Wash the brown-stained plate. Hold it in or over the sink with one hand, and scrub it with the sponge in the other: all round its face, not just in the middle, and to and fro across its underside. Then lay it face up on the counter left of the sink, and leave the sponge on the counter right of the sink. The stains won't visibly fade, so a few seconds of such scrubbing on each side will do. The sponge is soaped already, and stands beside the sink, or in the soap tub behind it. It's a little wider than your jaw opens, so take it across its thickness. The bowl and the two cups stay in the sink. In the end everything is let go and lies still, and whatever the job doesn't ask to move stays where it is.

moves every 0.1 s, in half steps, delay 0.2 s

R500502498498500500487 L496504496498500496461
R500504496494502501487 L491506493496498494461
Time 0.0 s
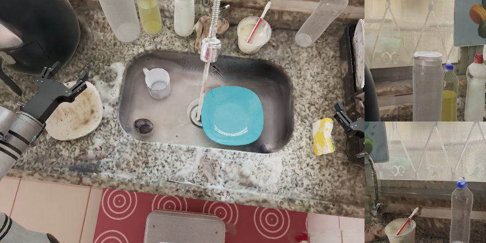C575 R596637298486528595599501514064e586653191 L434634316536526589593501462065e420653213

R501508490488504499492 L481514486489494487473
R499510486484504497500 L476518478484494481492
R500516480478504496500 L463528469476492474500
R500520476472506496500 L457534462471490468500
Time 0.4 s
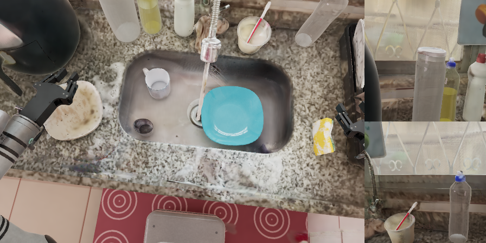C575 R596638296488533594599503512052e589652192 L432636314536528589593492465027e419652212

R504522472465508495500 L448540454467488465500
R503522470463506495500 L444542451464486459500
R503522470463506493500 L441544449464486459500
R503522470463508493500 L443544447464486457500
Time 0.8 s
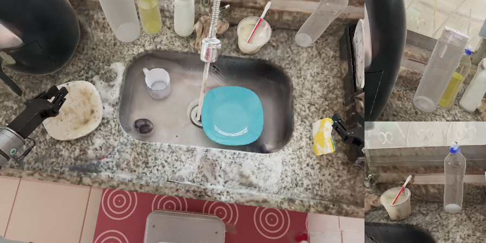C575 R596644291492553584600506506052e598645196 L423643306538538584589462477026e414650208

R503520470465508495500 L443544447462486457500
R505520469465508495500 L441542449462488457500
R503522470464508497500e543428534 L441540449464488459500
R501522470464508497500e541422529 L441540449464486459500
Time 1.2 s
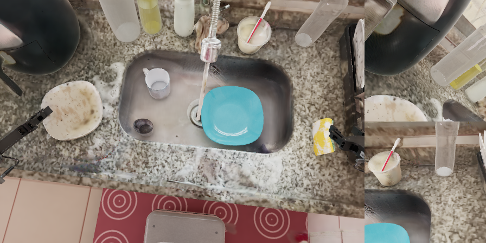C575 R596650283499576565600505497052e609632206 L410654294545548576570429503026e406645204

R508518471465506495500 L448536452467488461500
R506516473470506497500 L452532456469488465500
R502512480476506498500 L463524465476490472500
R500510482480504498500e517450509 L470520472480494478500
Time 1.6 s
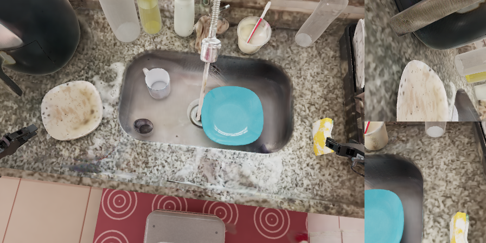C575 R596654278502588547600502491052e614621212 L401661285552551569549416525026e399639203

R499506488486502499500e522450494 L480514482487496485500
R505500494492502499500 L487508489491498493500
R504500498 L496504494
Re506490496
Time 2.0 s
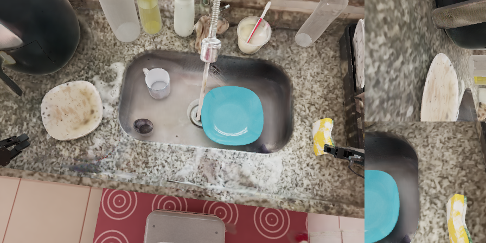C575 R596657274504594534599500488052e617614214 L395665280556551565534414538026e395633203

Re506492496
hold
hold
hold
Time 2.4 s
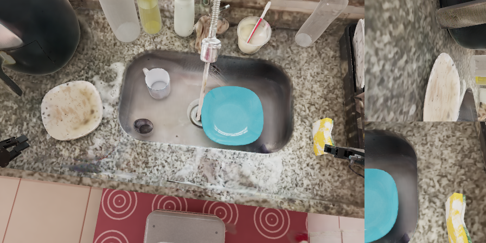C575 R596657274504594534599500488052e617612214 L395665280556552565534414539026e394633203

R502504504504500500500 L500506504
R505508508508500499500 L501510506
R505518514518498498500e510518451 L503522512
R508526517526498498500e506534433 L505534516
R514536519528498496500 L510546519
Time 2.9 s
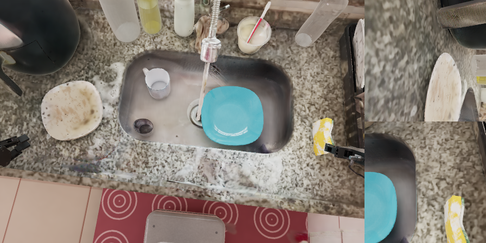C575 R597658276504591540599501488052e617616209 L395667281556552565535415539026e395633205

R514540523532498497500 L510550523
R510542521528498500500 L510548521
R508544517522498500500 L508542519
R502542518514498501500 L505528516
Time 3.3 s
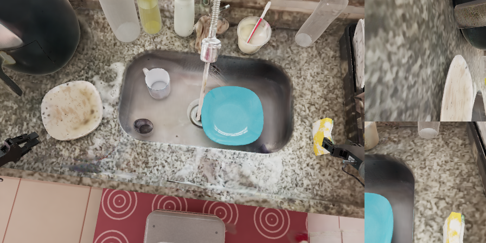C575 R600665281506581559600499490052e615626195 L396676285556552564535415539026e396635207

R499542516506502501500 L505518510
R499538516 L503508506
R497534516 L502504502
R499524510
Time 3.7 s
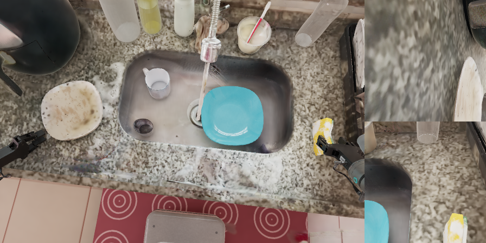C575 R601673284506577564600500491052e610634188 L397680287556552564534415539026e397636209

R499514506
R498506504
R498504502
hold
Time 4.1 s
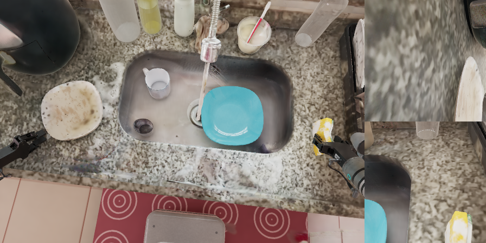C575 R601677286506577564600500490052e608636188 L397680287556552564534414539026e397636209

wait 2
L500500502
L502504502
L504506506
L507508507
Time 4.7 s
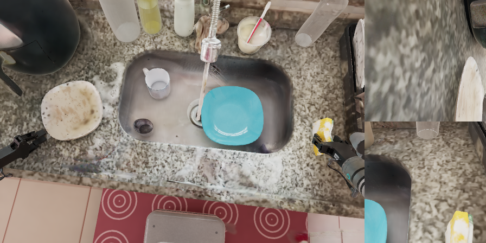C575 R601677286506577564600500491052e608636188 L397681287556552565534414539026e397636209

L509508509
L509510509
L511508511
L513506513
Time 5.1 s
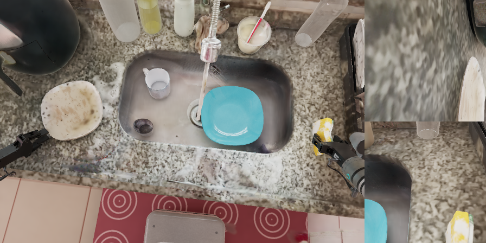C575 R601677286506577564600500491052e608636188 L399682289556552565534414539026e398637210

L513506513
L511508511
L506510505
L508510505
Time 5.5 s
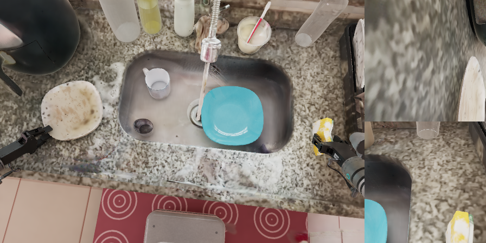C575 R601677286506577564600500491052e608636188 L401683291556551565534414538025e399638211

L511510507
L508506503
L506502501
L506500503
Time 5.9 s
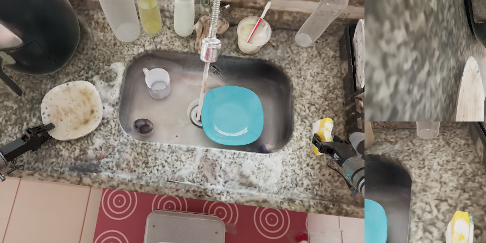C575 R601677286506577564600500491052e608636188 L402683293556551565534414538025e400639212

L506502503
L506502503
L504502502
hold
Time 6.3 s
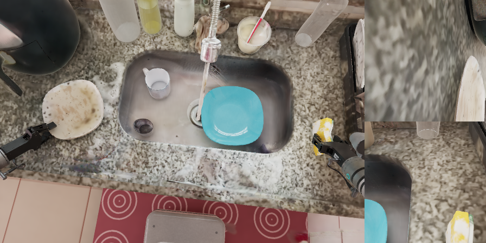C575 R601677286506577564600500491052e608636188 L403683294556552565534414539025e401639212

hold
hold
L500500500
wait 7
R500498500500500500460 L500502500500500500493
R500498500500500500460 L500506500500500500493
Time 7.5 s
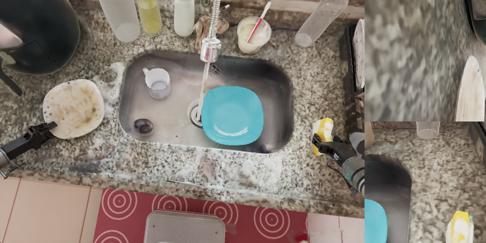C575 R601677286506577564600500491052e608636188 L403683294556552565534414539025e401640212

R500498500500500500460 L500508500500500500486
R500498500500500500477 L500506502502500500490
R500498500500500500479 L500504502502500500484
R500498500502500500479 L500502504502500500489
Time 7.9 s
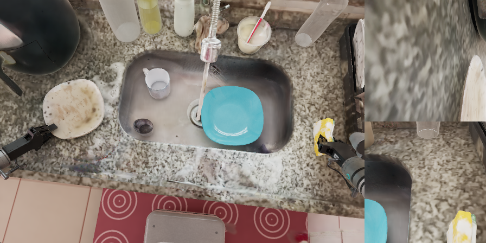C575 R601677286506577564600500491021e608636188 L403685293556552564535415539010e401640212

R500498500502500500479 L500500504502500500494
L500498504500498500494
R498488500 L500490504500498500494
R498478500 L500484502
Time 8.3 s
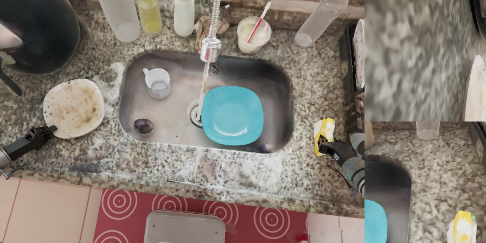C575 R601677286506577564600500490021e608636188 L403685294556552564534414539006e401640212

R498456502 L500468500
R498440502 L500452500
R483438508500494500490 L506438501
R469446511500490500490 L512432503502502500496
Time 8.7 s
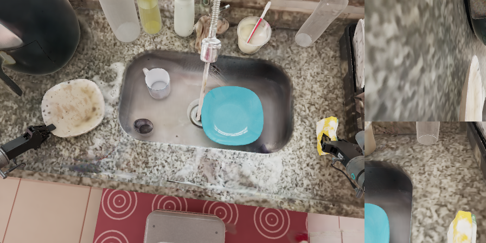C575 R600669286506577564599501490020e611633191 L404680294556552564534415540004e401640211

R451466518502488502490 L538438503504506500500
R440484523502486504490 L559442505506510501500
R428496522501484506490 L591462506506514499500
R426498524503484506490 L611476507506514497497
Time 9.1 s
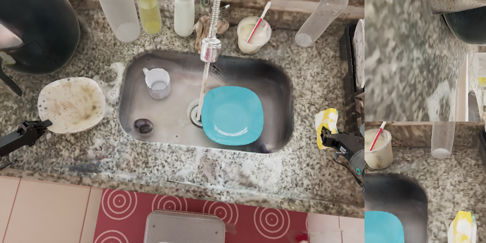C575 R591662289500576565600502498020e613629199 L410668294558553563536415538003e402641211

R426500524503484506490 L629484507508516495497
R426498526503484508490 L633486507508518497497
R426498526503486508490 L633490509506518497497
R426498524503486506490e473516542 L631492509506518497497
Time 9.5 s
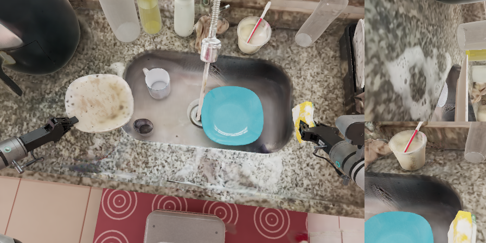C575 R577661294489575565599506509020e610630207 L434665295564551557539414532003e410647212

R424498527503484506490 L631500509506516497497
R424500525503484506490 L631506509506516497497
R426498524503484506490 L629516507506516496497
R426498524503484506490 L627522509506516496497
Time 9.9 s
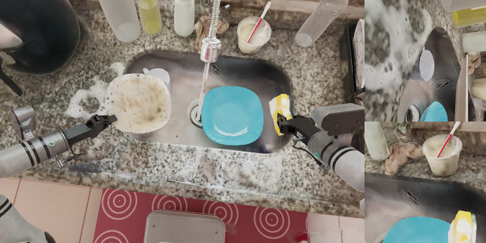C575 R562661299480574564598510520020e606632215 L460666296571550551543413525003e421653215

R426498526503484508490 L627528507506516497497e546514498
R424498527501484508490 L629530507506516497497e536510497
R428502522501486506490 L619532508504514496497
R429506518503486506490 L617532508504514496497
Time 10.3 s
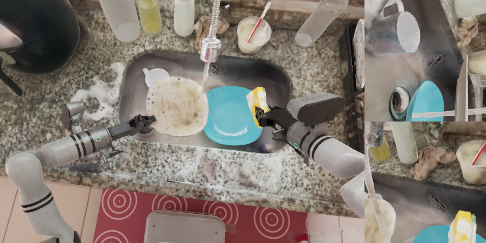C575 R548661304470572562594514530020e601634222 L485673297576548543545412517003e432656216

R441518511502490504490 L603522507504512496497
R448528504500494502490 L587514505504510496497e507498511
R460534497 L557506505504506498497e485496509
R469534495e473532488 L533502505
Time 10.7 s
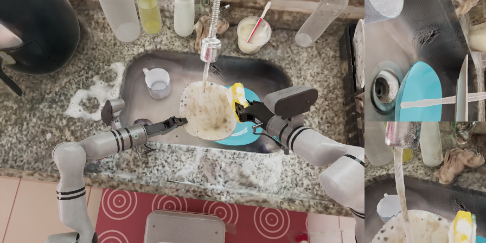C575 R537663306464571561592515537020e596635225 L504680298580546537545412512003e439657217

R482526496e479526486 L513498507
R486518495 L508496501e474494506
R494508499 L504494502e472494504
R498504498 L494494504
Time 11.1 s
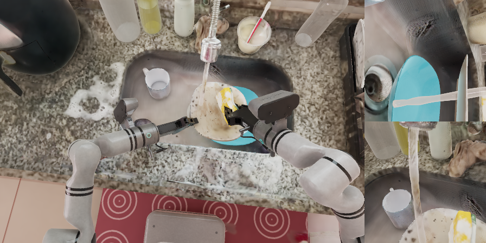C575 R531669306463571560591515538020e592640225 L510681298581546536545412511003e437656218

L498494504
L502494502
L504494500
L502496500
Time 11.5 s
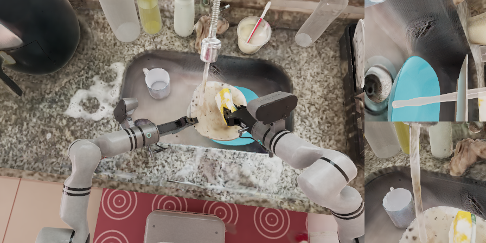C575 R531670306463571560591515538020e591640224 L509681299581546537545412510003e434656219

hold
hold
hold
hold
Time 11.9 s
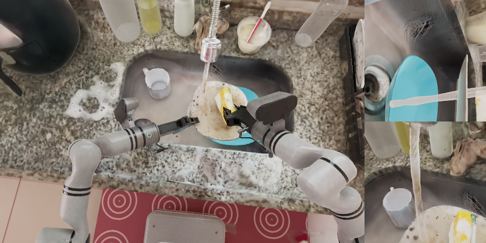C575 R531670305463571560591516538020e591641223 L510680299581545537545411510003e434656219

R492520505504500502490
R485542509508500503490
R498552498
R511548489
R538538497
R561532507
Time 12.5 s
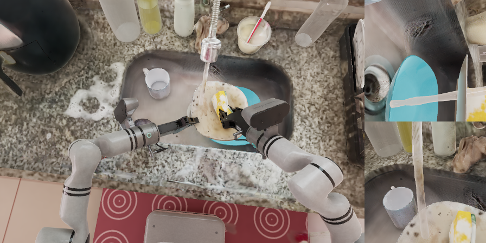C575 R529677306461567563591515539020e591645217 L510681299581546536545411510003e434656219

R566526526496504498490 L502494504
R554522540496504496490 L502494502
R514504543 L502494502
R485492539
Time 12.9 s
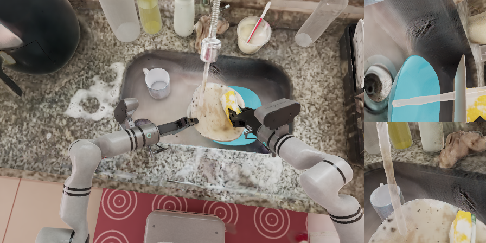C575 R538681309461567563591516539020e593644215 L510681299581546537546412511004e434656219

R458484528
R447482517 L502500496
R436482501 L502502498
R433484490
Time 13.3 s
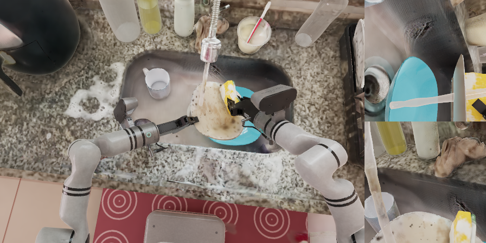C575 R533678317463568563592515537020e590642223 L510680299581545537545411510004e434656219

R432484474
R437484463
R450488454
R460492449
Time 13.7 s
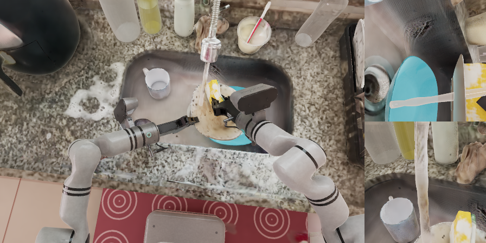C575 R521675313463568563592515537020e584643226 L510680299581545537545411510004e434656219

R479500446
R491506445
R514512451
R528512455e537502467
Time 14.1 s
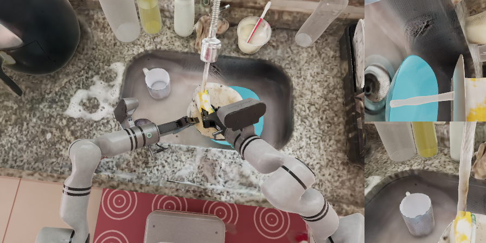C575 R516673303463567564591515538019e582646223 L510681299581545536545411510004e434656219

R547518468e549494464
R558522479
R568526494
R571526506
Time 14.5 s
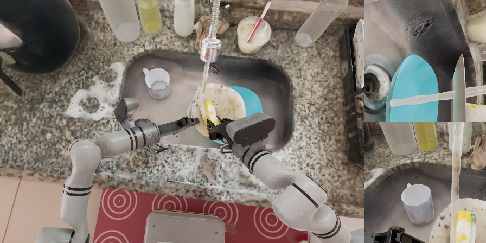C575 R523675297462567563591515539019e589646217 L510681299581546536545411510004e434656219

R572528522
R567524530
R554522542
R542518547
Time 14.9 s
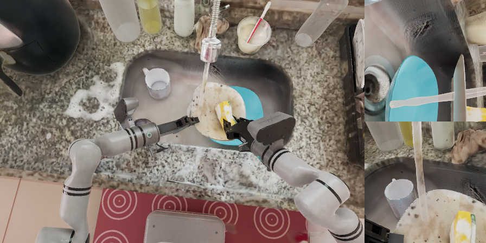C575 R535678301462567563591515539019e596644212 L510680299581545537545411510004e434656219

R524512550
R510508551
R490498545
R473490538
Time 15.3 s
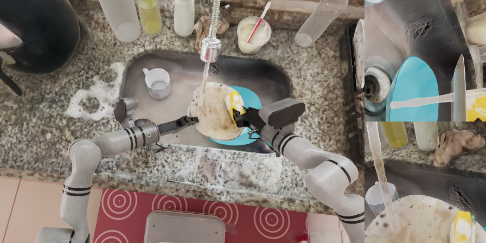C575 R540681310462568563591515538019e597641215 L510681299581546537545411510004e434656219

R454484528e463502541
R445482519
R434482502
R433484490
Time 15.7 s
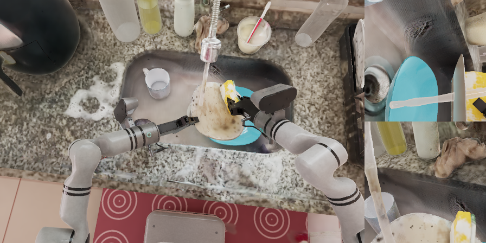C575 R534679317463568563592515537019e593640223 L510680299581545537545411510004e434656219

R434484474
R437484465
R448488454
R460492449
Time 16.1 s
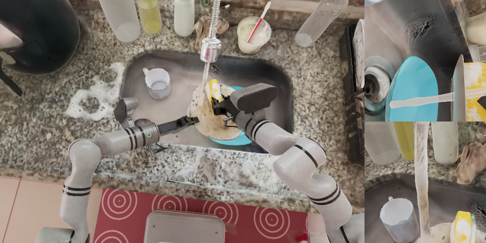C575 R522675314463568563592515537019e586642227 L510680299581545537545411510004e434656219

R479500446
R493508446
R514512451
R528512455
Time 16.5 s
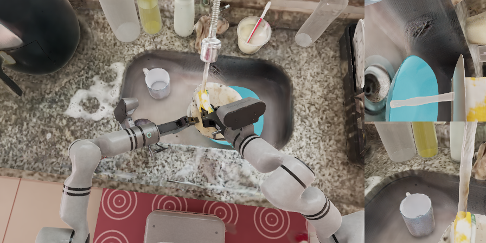C575 R516673305463567564591515538019e583644225 L510681299581546536545411510004e434656219

R547518468
R558522477
R568524494
R571526506
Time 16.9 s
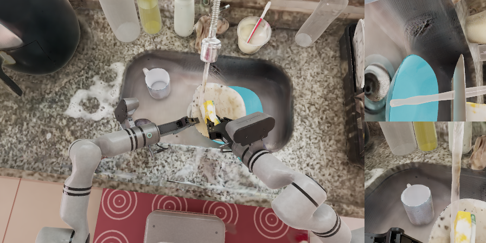C575 R523675298462567563591515539019e589646217 L510681299581546536545411510004e434656219

R572528522
R563524529
R542516521
R528512524
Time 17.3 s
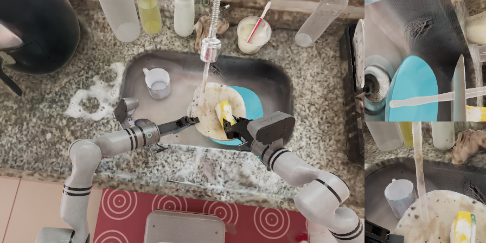C575 R535678301462567563591515539019e596644212 L510680299581545537545411510004e434656219

R525512530
R525510530
R515506517
R509504517
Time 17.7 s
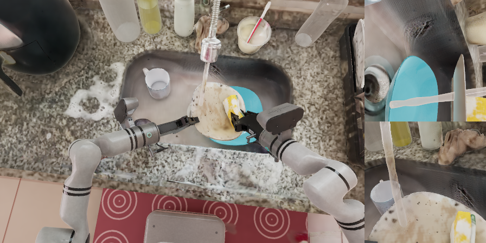C575 R538680306462568563591516538019e598642213 L510680299581545537545411510004e434656219

R508504519
R506504520
R505504516
R503504512
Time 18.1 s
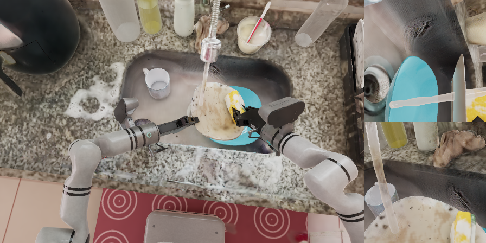C575 R540681310462568563591515538019e598641215 L510680299581545537545411510004e434656219

R501502512
R499502514
R497500510
R498502504
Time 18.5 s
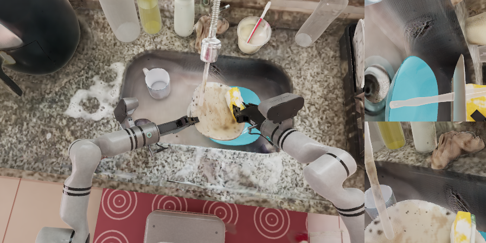C575 R540681312462568563591515538019e597640217 L510680299581545537545411510004e434656219

hold
hold
hold
R500500500
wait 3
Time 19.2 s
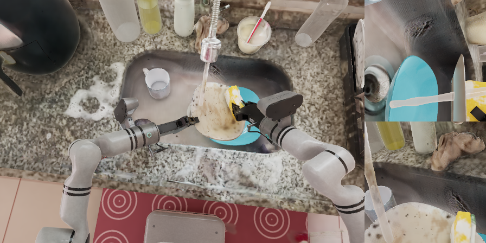C575 R539681313462568563591515538019e597640218 L510680299581545537545411510004e434656219

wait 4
R495498512508502503490
R490496523519504508490
R487496533521504508490
R485496539517504509490
R475494538510502505490
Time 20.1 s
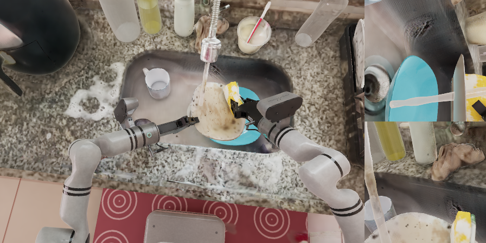C575 R538680317461560570591515538019e594643216 L510681299581545537545411510004e434656219

R469494533
R454488524
R445486515
R436484497
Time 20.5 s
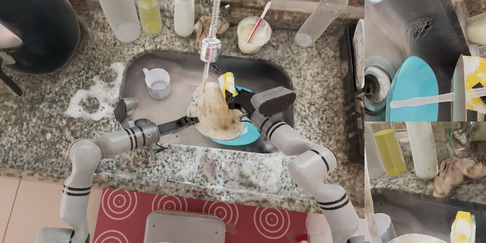C575 R533678324461556573592515537019e589645218 L510681299581546537545411510004e434656219

R431484488
R432486474
R433486464
R446488454
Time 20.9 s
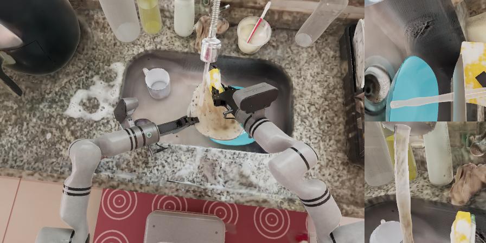C575 R522675324462556574592515536019e583647222 L510681299581546537545411510004e434656219

R456490450e498502496
R476498450e515498493
R494500452
R520508446
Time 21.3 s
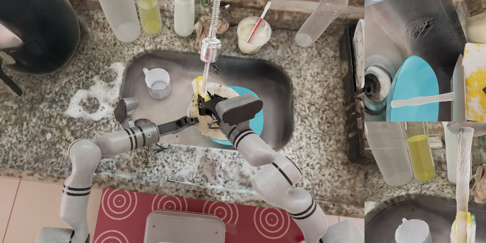C575 R513672315461555574592516537019e579649220 L510681299581546536545411511004e434656219

R535514441
R554522451e554496447
R563524465e558488449
R573524484
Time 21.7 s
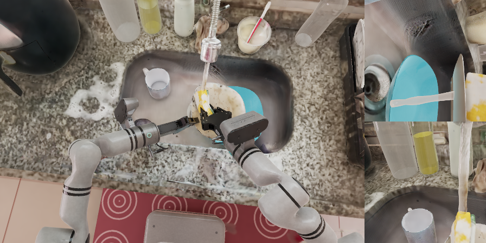C575 R517673304460555573591516538019e586649212 L510681299581545536545411510004e434656219

R574526500
R568524516494500497490
R554522523490500495490
R540516523491498493490
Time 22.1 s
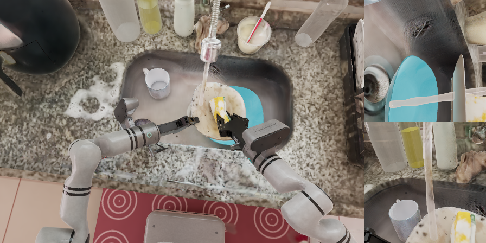C575 R530677303460556572591517538019e596645207 L510680299581545537545411510004e434656219

R528510522492498495490
R524508520492500495490e506482528
R518506519494498495490e502488524
R511506515494498497490
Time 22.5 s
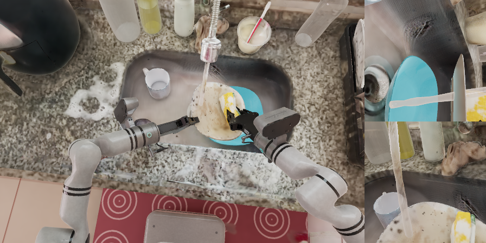C575 R536679308462562568591516537019e600640212 L510680299581545537545411510004e434656219

R511504513
R511502513496500498490
R509504513
R509502515496500496490
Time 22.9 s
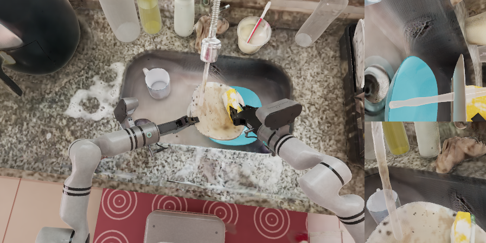C575 R538680310462565566591516538019e601638215 L510680299581545537545411510004e434656219

R507502511
R504500506
hold
hold
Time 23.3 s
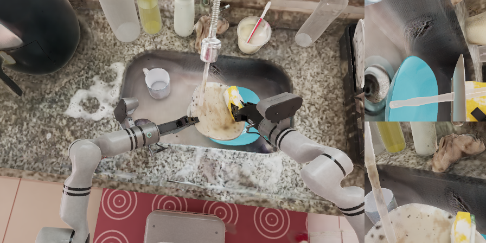C575 R539681313462567564591516537019e601636218 L510680299581545537545411510004e434656219

hold
R500500500
hold
hold
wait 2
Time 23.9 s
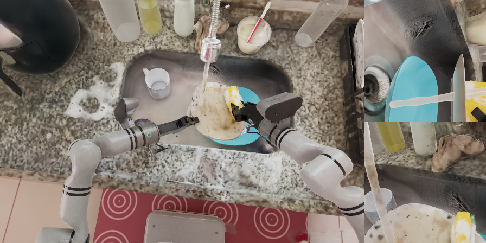C575 R539681313463567564592515537019e601636219 L510680299581545537545411510004e434656219

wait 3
R506488501
R512476503
R533452509498500504490 L500500500508504503496e470492505
R549434512497498508490 L500498500517508507496e458490504
R572422518495500512490 L490498503539518515496
R578418519493498517490 L492496505560526521496
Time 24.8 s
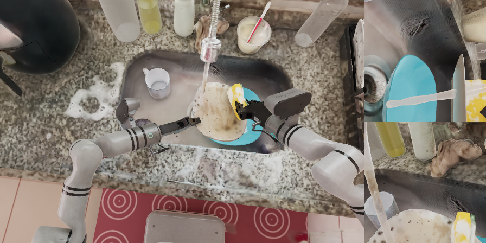C575 R544672313460567562590519538019e605630219 L511680299582545536547412504004e431655219

R570430518493498517490 L496496502575532528496
R556446515492500519490 L496496500587536531496e461490489
R535470507491498517490 L494494501591538530496e459486493
R519482506495500514490 L488496503589538533496
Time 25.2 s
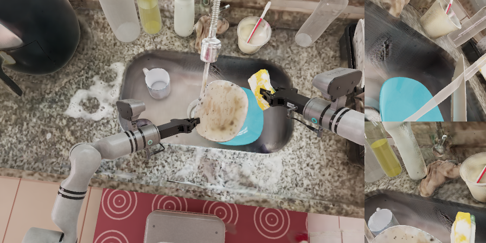C575 R557659316451565558587532539019e611621220 L511678299583539539555436446004e426654217

R508492503495498514490 L492494505589536533497
R506494503495498512490 L498494502589536533497
R496498500495500512490 L498496500589532533497
R488498499497498512490 L496494500591530534497
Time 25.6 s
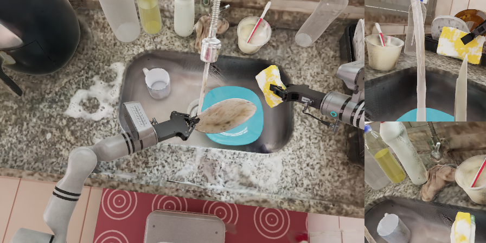C575 R560657317444562555583541538019e611620221 L510677299586532540541502409003e422653216

R469508489499498508490 L498492502593526532497
R452514482499500506490 L498492502593524532497
R431522472 L498492500593524532497e503502492
R425526470 L498492500593526532497e500500500
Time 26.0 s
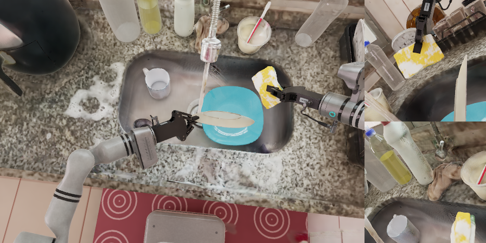C575 R554658315440560553580547538019e610622220 L510676299587526542513571431003e423654215

R423528470 L498494500583522529497
R432528474e477540490 L500492500572520526497
R444526481e477538492 L504492498550514516497
R455524486 L502496500531508509497
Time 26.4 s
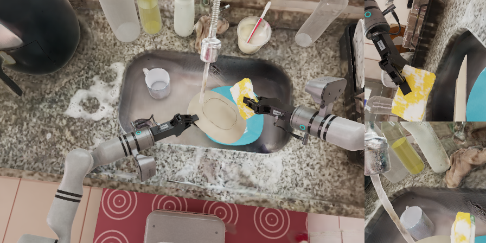C575 R541664309440560553580547538019e608627218 L510674299589520541487597481003e424654214

R473516492 L502498500514504505497e487494507
R484510497 Le481492508
R494504501 L496500500
L496500502
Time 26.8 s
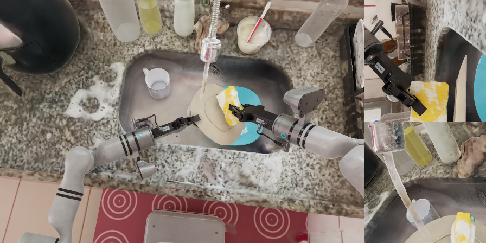C575 R534668306440560553580547538019e605632217 L510673299590517540481598501003e425654215

hold
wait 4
R496504500504502502490
R494512499506504503490
R485524493
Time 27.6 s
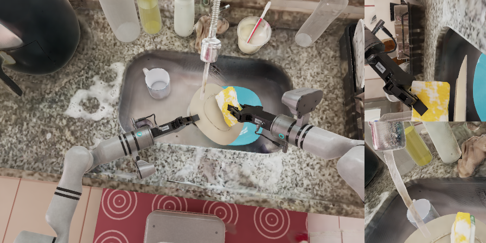C575 R533668307440559554580547538019e605633216 L510673299590518540480598501003e423653215

R479524494
R505530512
R534536525
R551542532 L502496498
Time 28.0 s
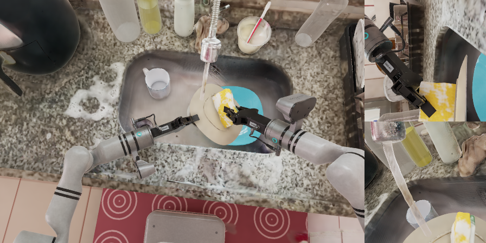C575 R531673307439556556579547539019e603637214 L510674299590518540480598501003e423653215

R534530525 L502496498
R520520520 L502496498
R484496503 L502496500
R455474488 L502496500
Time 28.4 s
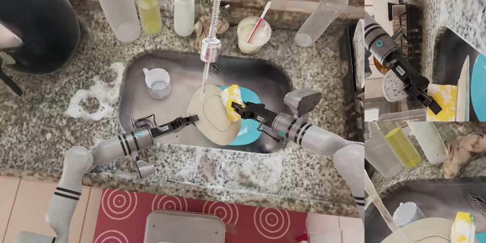C575 R539678313440556556580547538019e602637216 L510674299590518540479598501003e423653215

R421454473
R413446463
R419452465502494498490
R433464470502494498490e476510522
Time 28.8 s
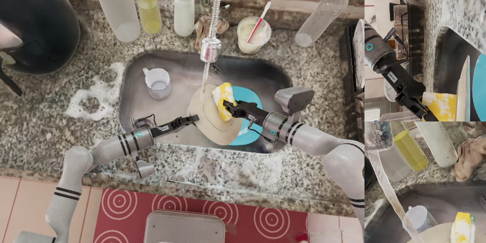C575 R526670309440557557580548536019e601636218 L510674299590518540480598501003e423653215

R471488486e483510509
R496504498
R535528515
R556540523
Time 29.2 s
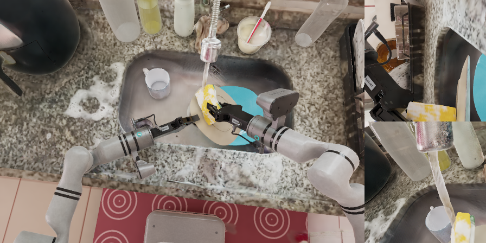C575 R519665307439556556579547539019e599637220 L510673299590517540480598501003e423653215

R564544523
R560544519
R562544521
R560542519
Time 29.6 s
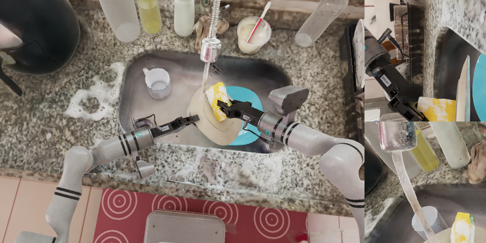C575 R529672311439556556579547540019e600637218 L510674299590518540480598501003e423653215

R545534508
R532524499
R496500480
R469480465
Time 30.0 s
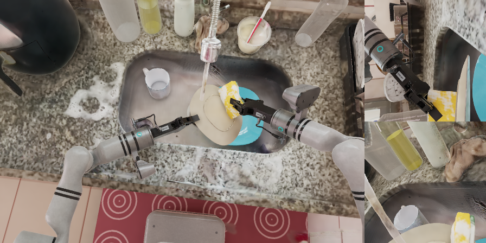C575 R538677314439556556579547539019e601637217 L510674299590518540480598501003e423653215

R448468458
R450470460
R450470460
R468482473
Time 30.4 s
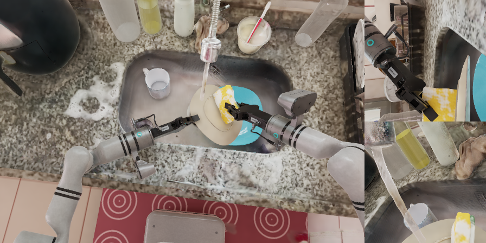C575 R531672309439556556579548538019e602637215 L510674299590518540480598501003e423653215

R465482471e488512501
R457478464e482516504
R473490470
R507510485
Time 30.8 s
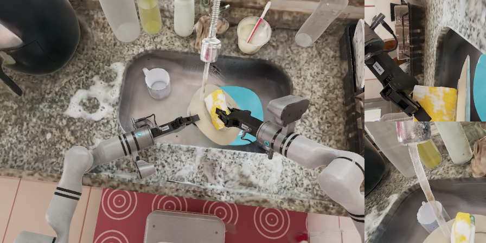C575 R522666302440556556580547538019e601638215 L510673299590517540480598501003e423653215

R540530503
R559542515
R566546516
R564544517
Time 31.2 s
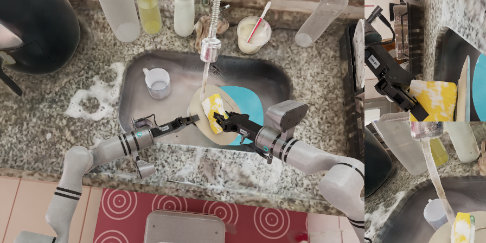C575 R526669302438556556579547540019e602639212 L510674299590518540480598501003e423653215

R564544517
R562542517
R545534508
R532526503
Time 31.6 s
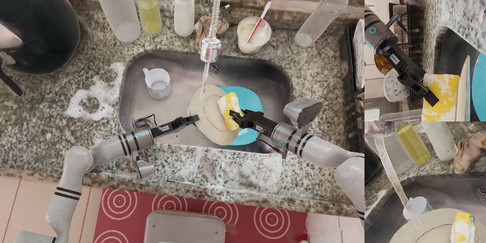C575 R538676306439556556579547540019e604638209 L510674299590518540480598501003e423653215

R495500486
R464478473
R428456460
R416450453
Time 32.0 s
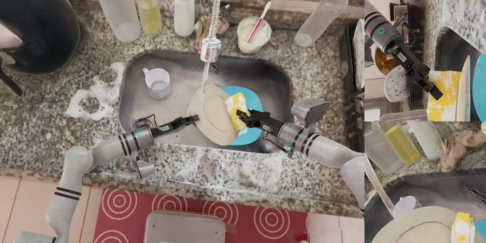C575 R540677305440556556579548537019e604638209 L510674299590518540480598501003e423653215

R422454460
R435464469e476516522
R471488490e481512514
R499506506
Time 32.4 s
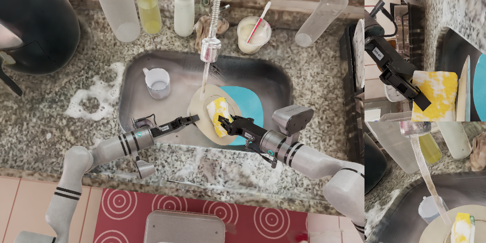C575 R524666297440557556580547538019e603638210 L510673299590517540480598501003e423653215

R532526523
R549536532
R557540533
R551536528
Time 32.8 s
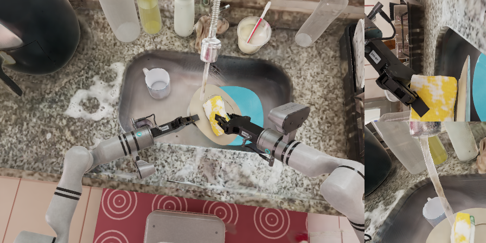C575 R525668300438556556579547540019e602639211 L510674299590518540480598501003e423653215

R542530523
R534526517
R527520514
R523518512
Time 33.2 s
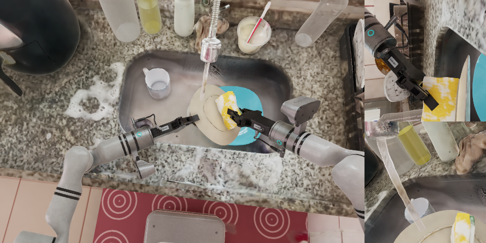C575 R535674306439556556579547539019e603638211 L510674299590518540480598501003e423653215

R519516510
R513512507
R508510505
R509510507
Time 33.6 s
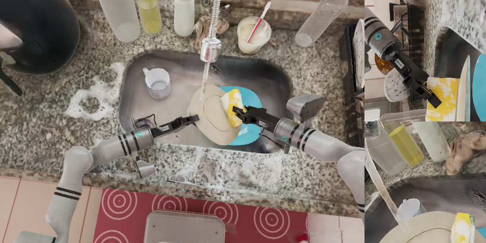C575 R539677308439556556579547539019e603638212 L510674299590518540480598501003e423653215

R509510507
R509510507
R506510503
R502506500
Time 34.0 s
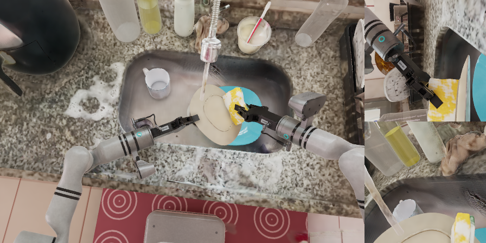C575 R540678310439556556579547539019e602638213 L510674299590518540480598501003e423653215

R500504498
R500504498
R500504498
R500500500
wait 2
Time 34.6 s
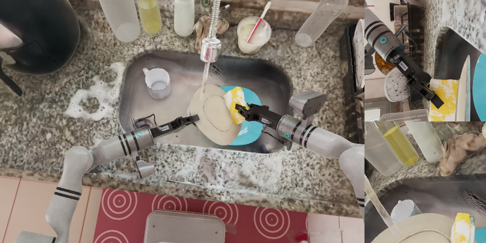C575 R541678311439557556579547539019e602638213 L510674299590518540480598501003e423653215

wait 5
R512496503
R523492508
R546482516502502498490 L498500500494498497497
R562474521 L494500499490496495497
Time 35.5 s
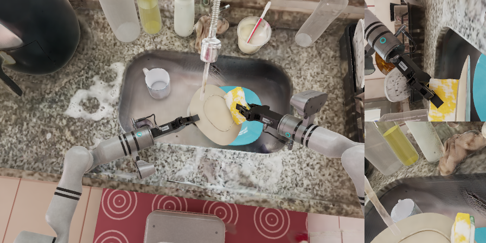C575 R542678311439557555579547539019e603637214 L510673299590517540480598501003e423653215

R576472518501506494490 L484496497471490486497e475492490
R577472509501510490490 L474494498452484480497e465488485
R570476498501512484490 L458492500432476474497
R567482488500514480490 L452490498419472467497
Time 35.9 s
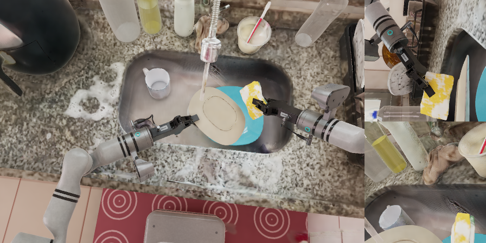C575 R556673314443559557582544536019e607632214 L508671299589516542492597478003e419652213

R563484485502514478490 L447490494415470465497
R563486485502516476490 L445490495413470463497
R561486485502516476490 L445490495415470463497e448464482
R561484485502514478490 L444490497415470465497e447458488
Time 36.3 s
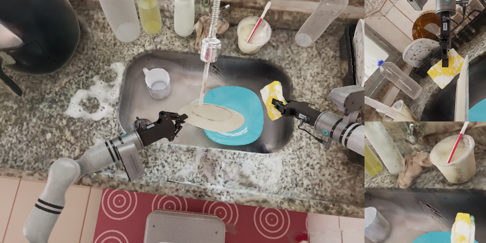C575 R569670311459567562591533525019e613626209 L499667298585520549528561426003e410647209

R563484483500514478490 L434492498417468463497
R563484485500514478490 L424494500420466461497
R561482485502514478490e509490485 L410496500422460454497
R561484485502514478490e507492485 L402496502424456452497
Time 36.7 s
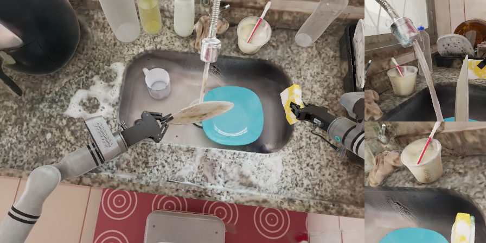C575 R581667307476572566597518515019e616622205 L488664297581527553556494417003e400639205

R555488485500512480490 L394500503424454450497
R551490486500512482490 L392498503426454450497e470450458
R539500489501508486490 L390498503426454450497
R530512493501506490490 L394498501426454452497
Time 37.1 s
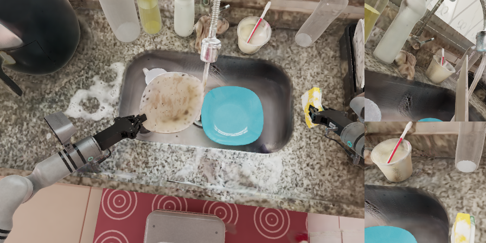C575 R592665304493574567600505505019e618620202 L468662298573529562561432460003e392628198

R518524496501504494490 L389502495432456458497
R508530499 L387506492441460465497
R502534500 L382518480456466476497
R504536502 L379522472469470489497
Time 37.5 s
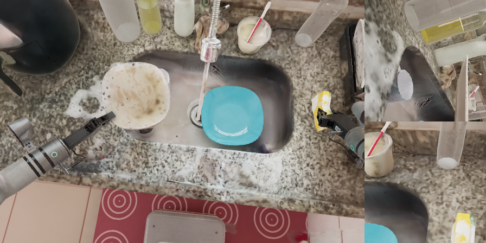C575 R597668303499574567600500502019e618620200 L450662297565536566539409512003e387617192

R502532502 L374532461480474498497
R502526502 L374534457488478505497e516494448
R500516502 L386538458490480505497e518506456
R500510500 L402538462492482505497
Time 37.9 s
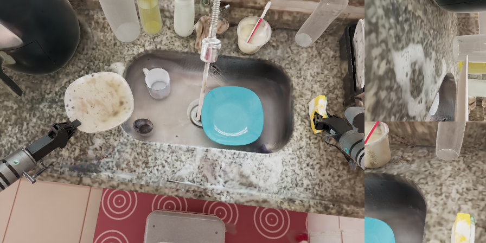C575 R598676303499574567600500502019e616624198 L422667291553546572526411537003e387610185

R498506500 L432538474494488504497
R500504500 L452538484496492502497
L477534492
L490532497
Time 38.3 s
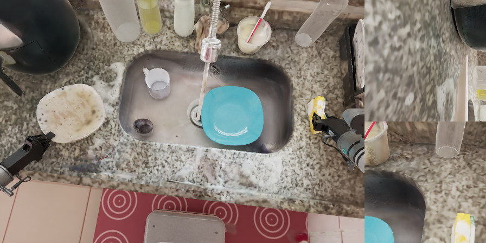C575 R598677303499574568600500502019e616625198 L407674285545549574524413543003e389612180

L500522498
L500516498
L500510498
L498508496
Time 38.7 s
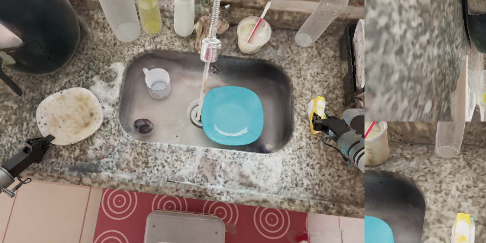C575 R598677303499574568600500502019e616625198 L406678286545549575523413543003e390615181

L498508496
L498508496
L498508496
L497508494
L497506494
L498506496
L498506496
L498504496
L498502498
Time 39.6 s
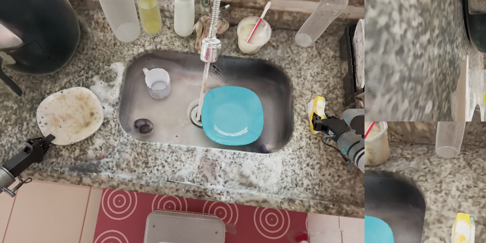C575 R598677303498574568600500503019e616625198 L406678285545549575524413543003e390615181

hold
R498500500498500500527 L500502498500500500519
R500500500498500500527 L500502498500500500519
R500498500500500500522 L500494504502500500515
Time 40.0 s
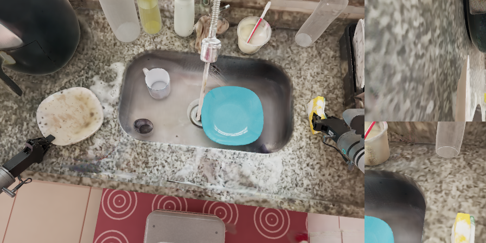C575 R598677303498574568600500503023e616625198 L406679285545550574525414544006e390615181

R502496502502500500505 L503492506
R500496502 L503492506
L502494504
L500496504
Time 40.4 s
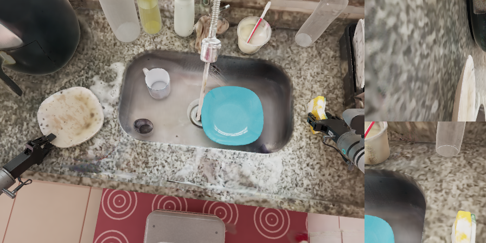C575 R598677303498574567600500502045e616625198 L406679285544550574525414544021e390615181

hold
hold
L496500494
L493500489
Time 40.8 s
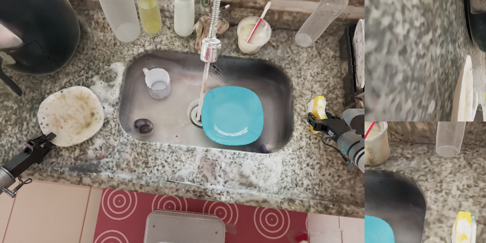C575 R598677303498574568600500503045e616625198 L406679285545550574525413543021e390615181

R500496500 L486502475
R500494498 L481502467
R501480490 L477488460
R501468484 L476472458
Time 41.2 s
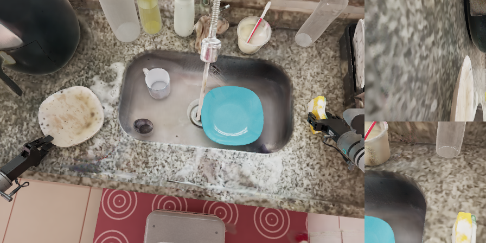C575 R598676303498574568600500503045e616624197 L403679281545550574525413543021e390614179

R504452476 L472448454
R503444468 L472432454
R501440462 L481444463
R498442456 L488464475
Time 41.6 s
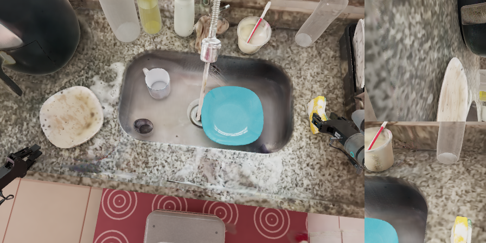C575 R598667299498573568600501503045e618619195 L398668273545549575524413543021e391608174

R499458466 L497484486
R502474476 L499494494
R503490486 L502502496
R501498494
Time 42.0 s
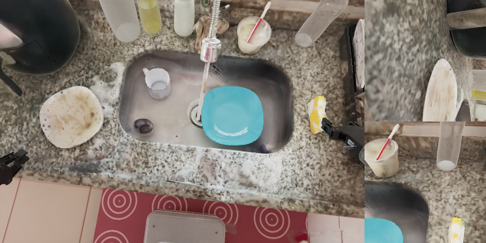C575 R597658293498573568600500503045e621613192 L397664270544549575525413543021e392603172

hold
hold
hold
hold
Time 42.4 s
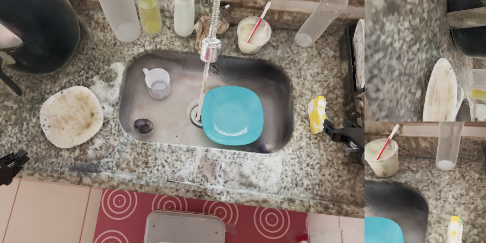C575 R597657291498574568600500503045e621612191 L397664270545549575524413543021e392603172

hold
hold
hold
hold
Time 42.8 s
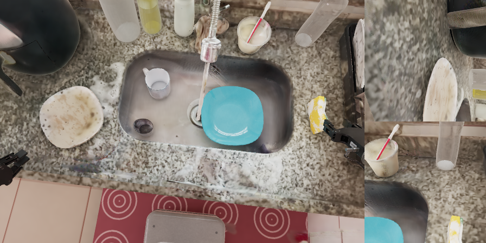C575 R597657291498574568600500503045e621612191 L397664270545550575525413543021e392603172

hold
hold
hold
hold
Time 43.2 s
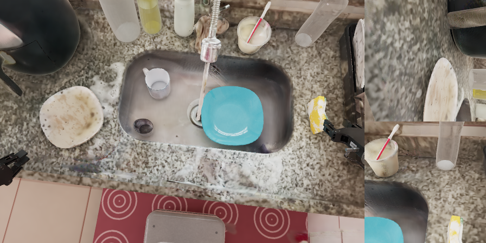C575 R597657291498574568600500503045e621612191 L397664270545550574525413543021e392603172

hold
hold
hold
hold
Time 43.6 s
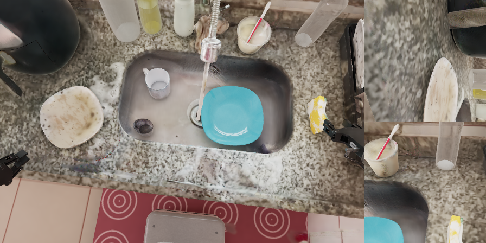C575 R597657291498574568600500503045e621612191 L397664270545550574525413543021e392603172

done
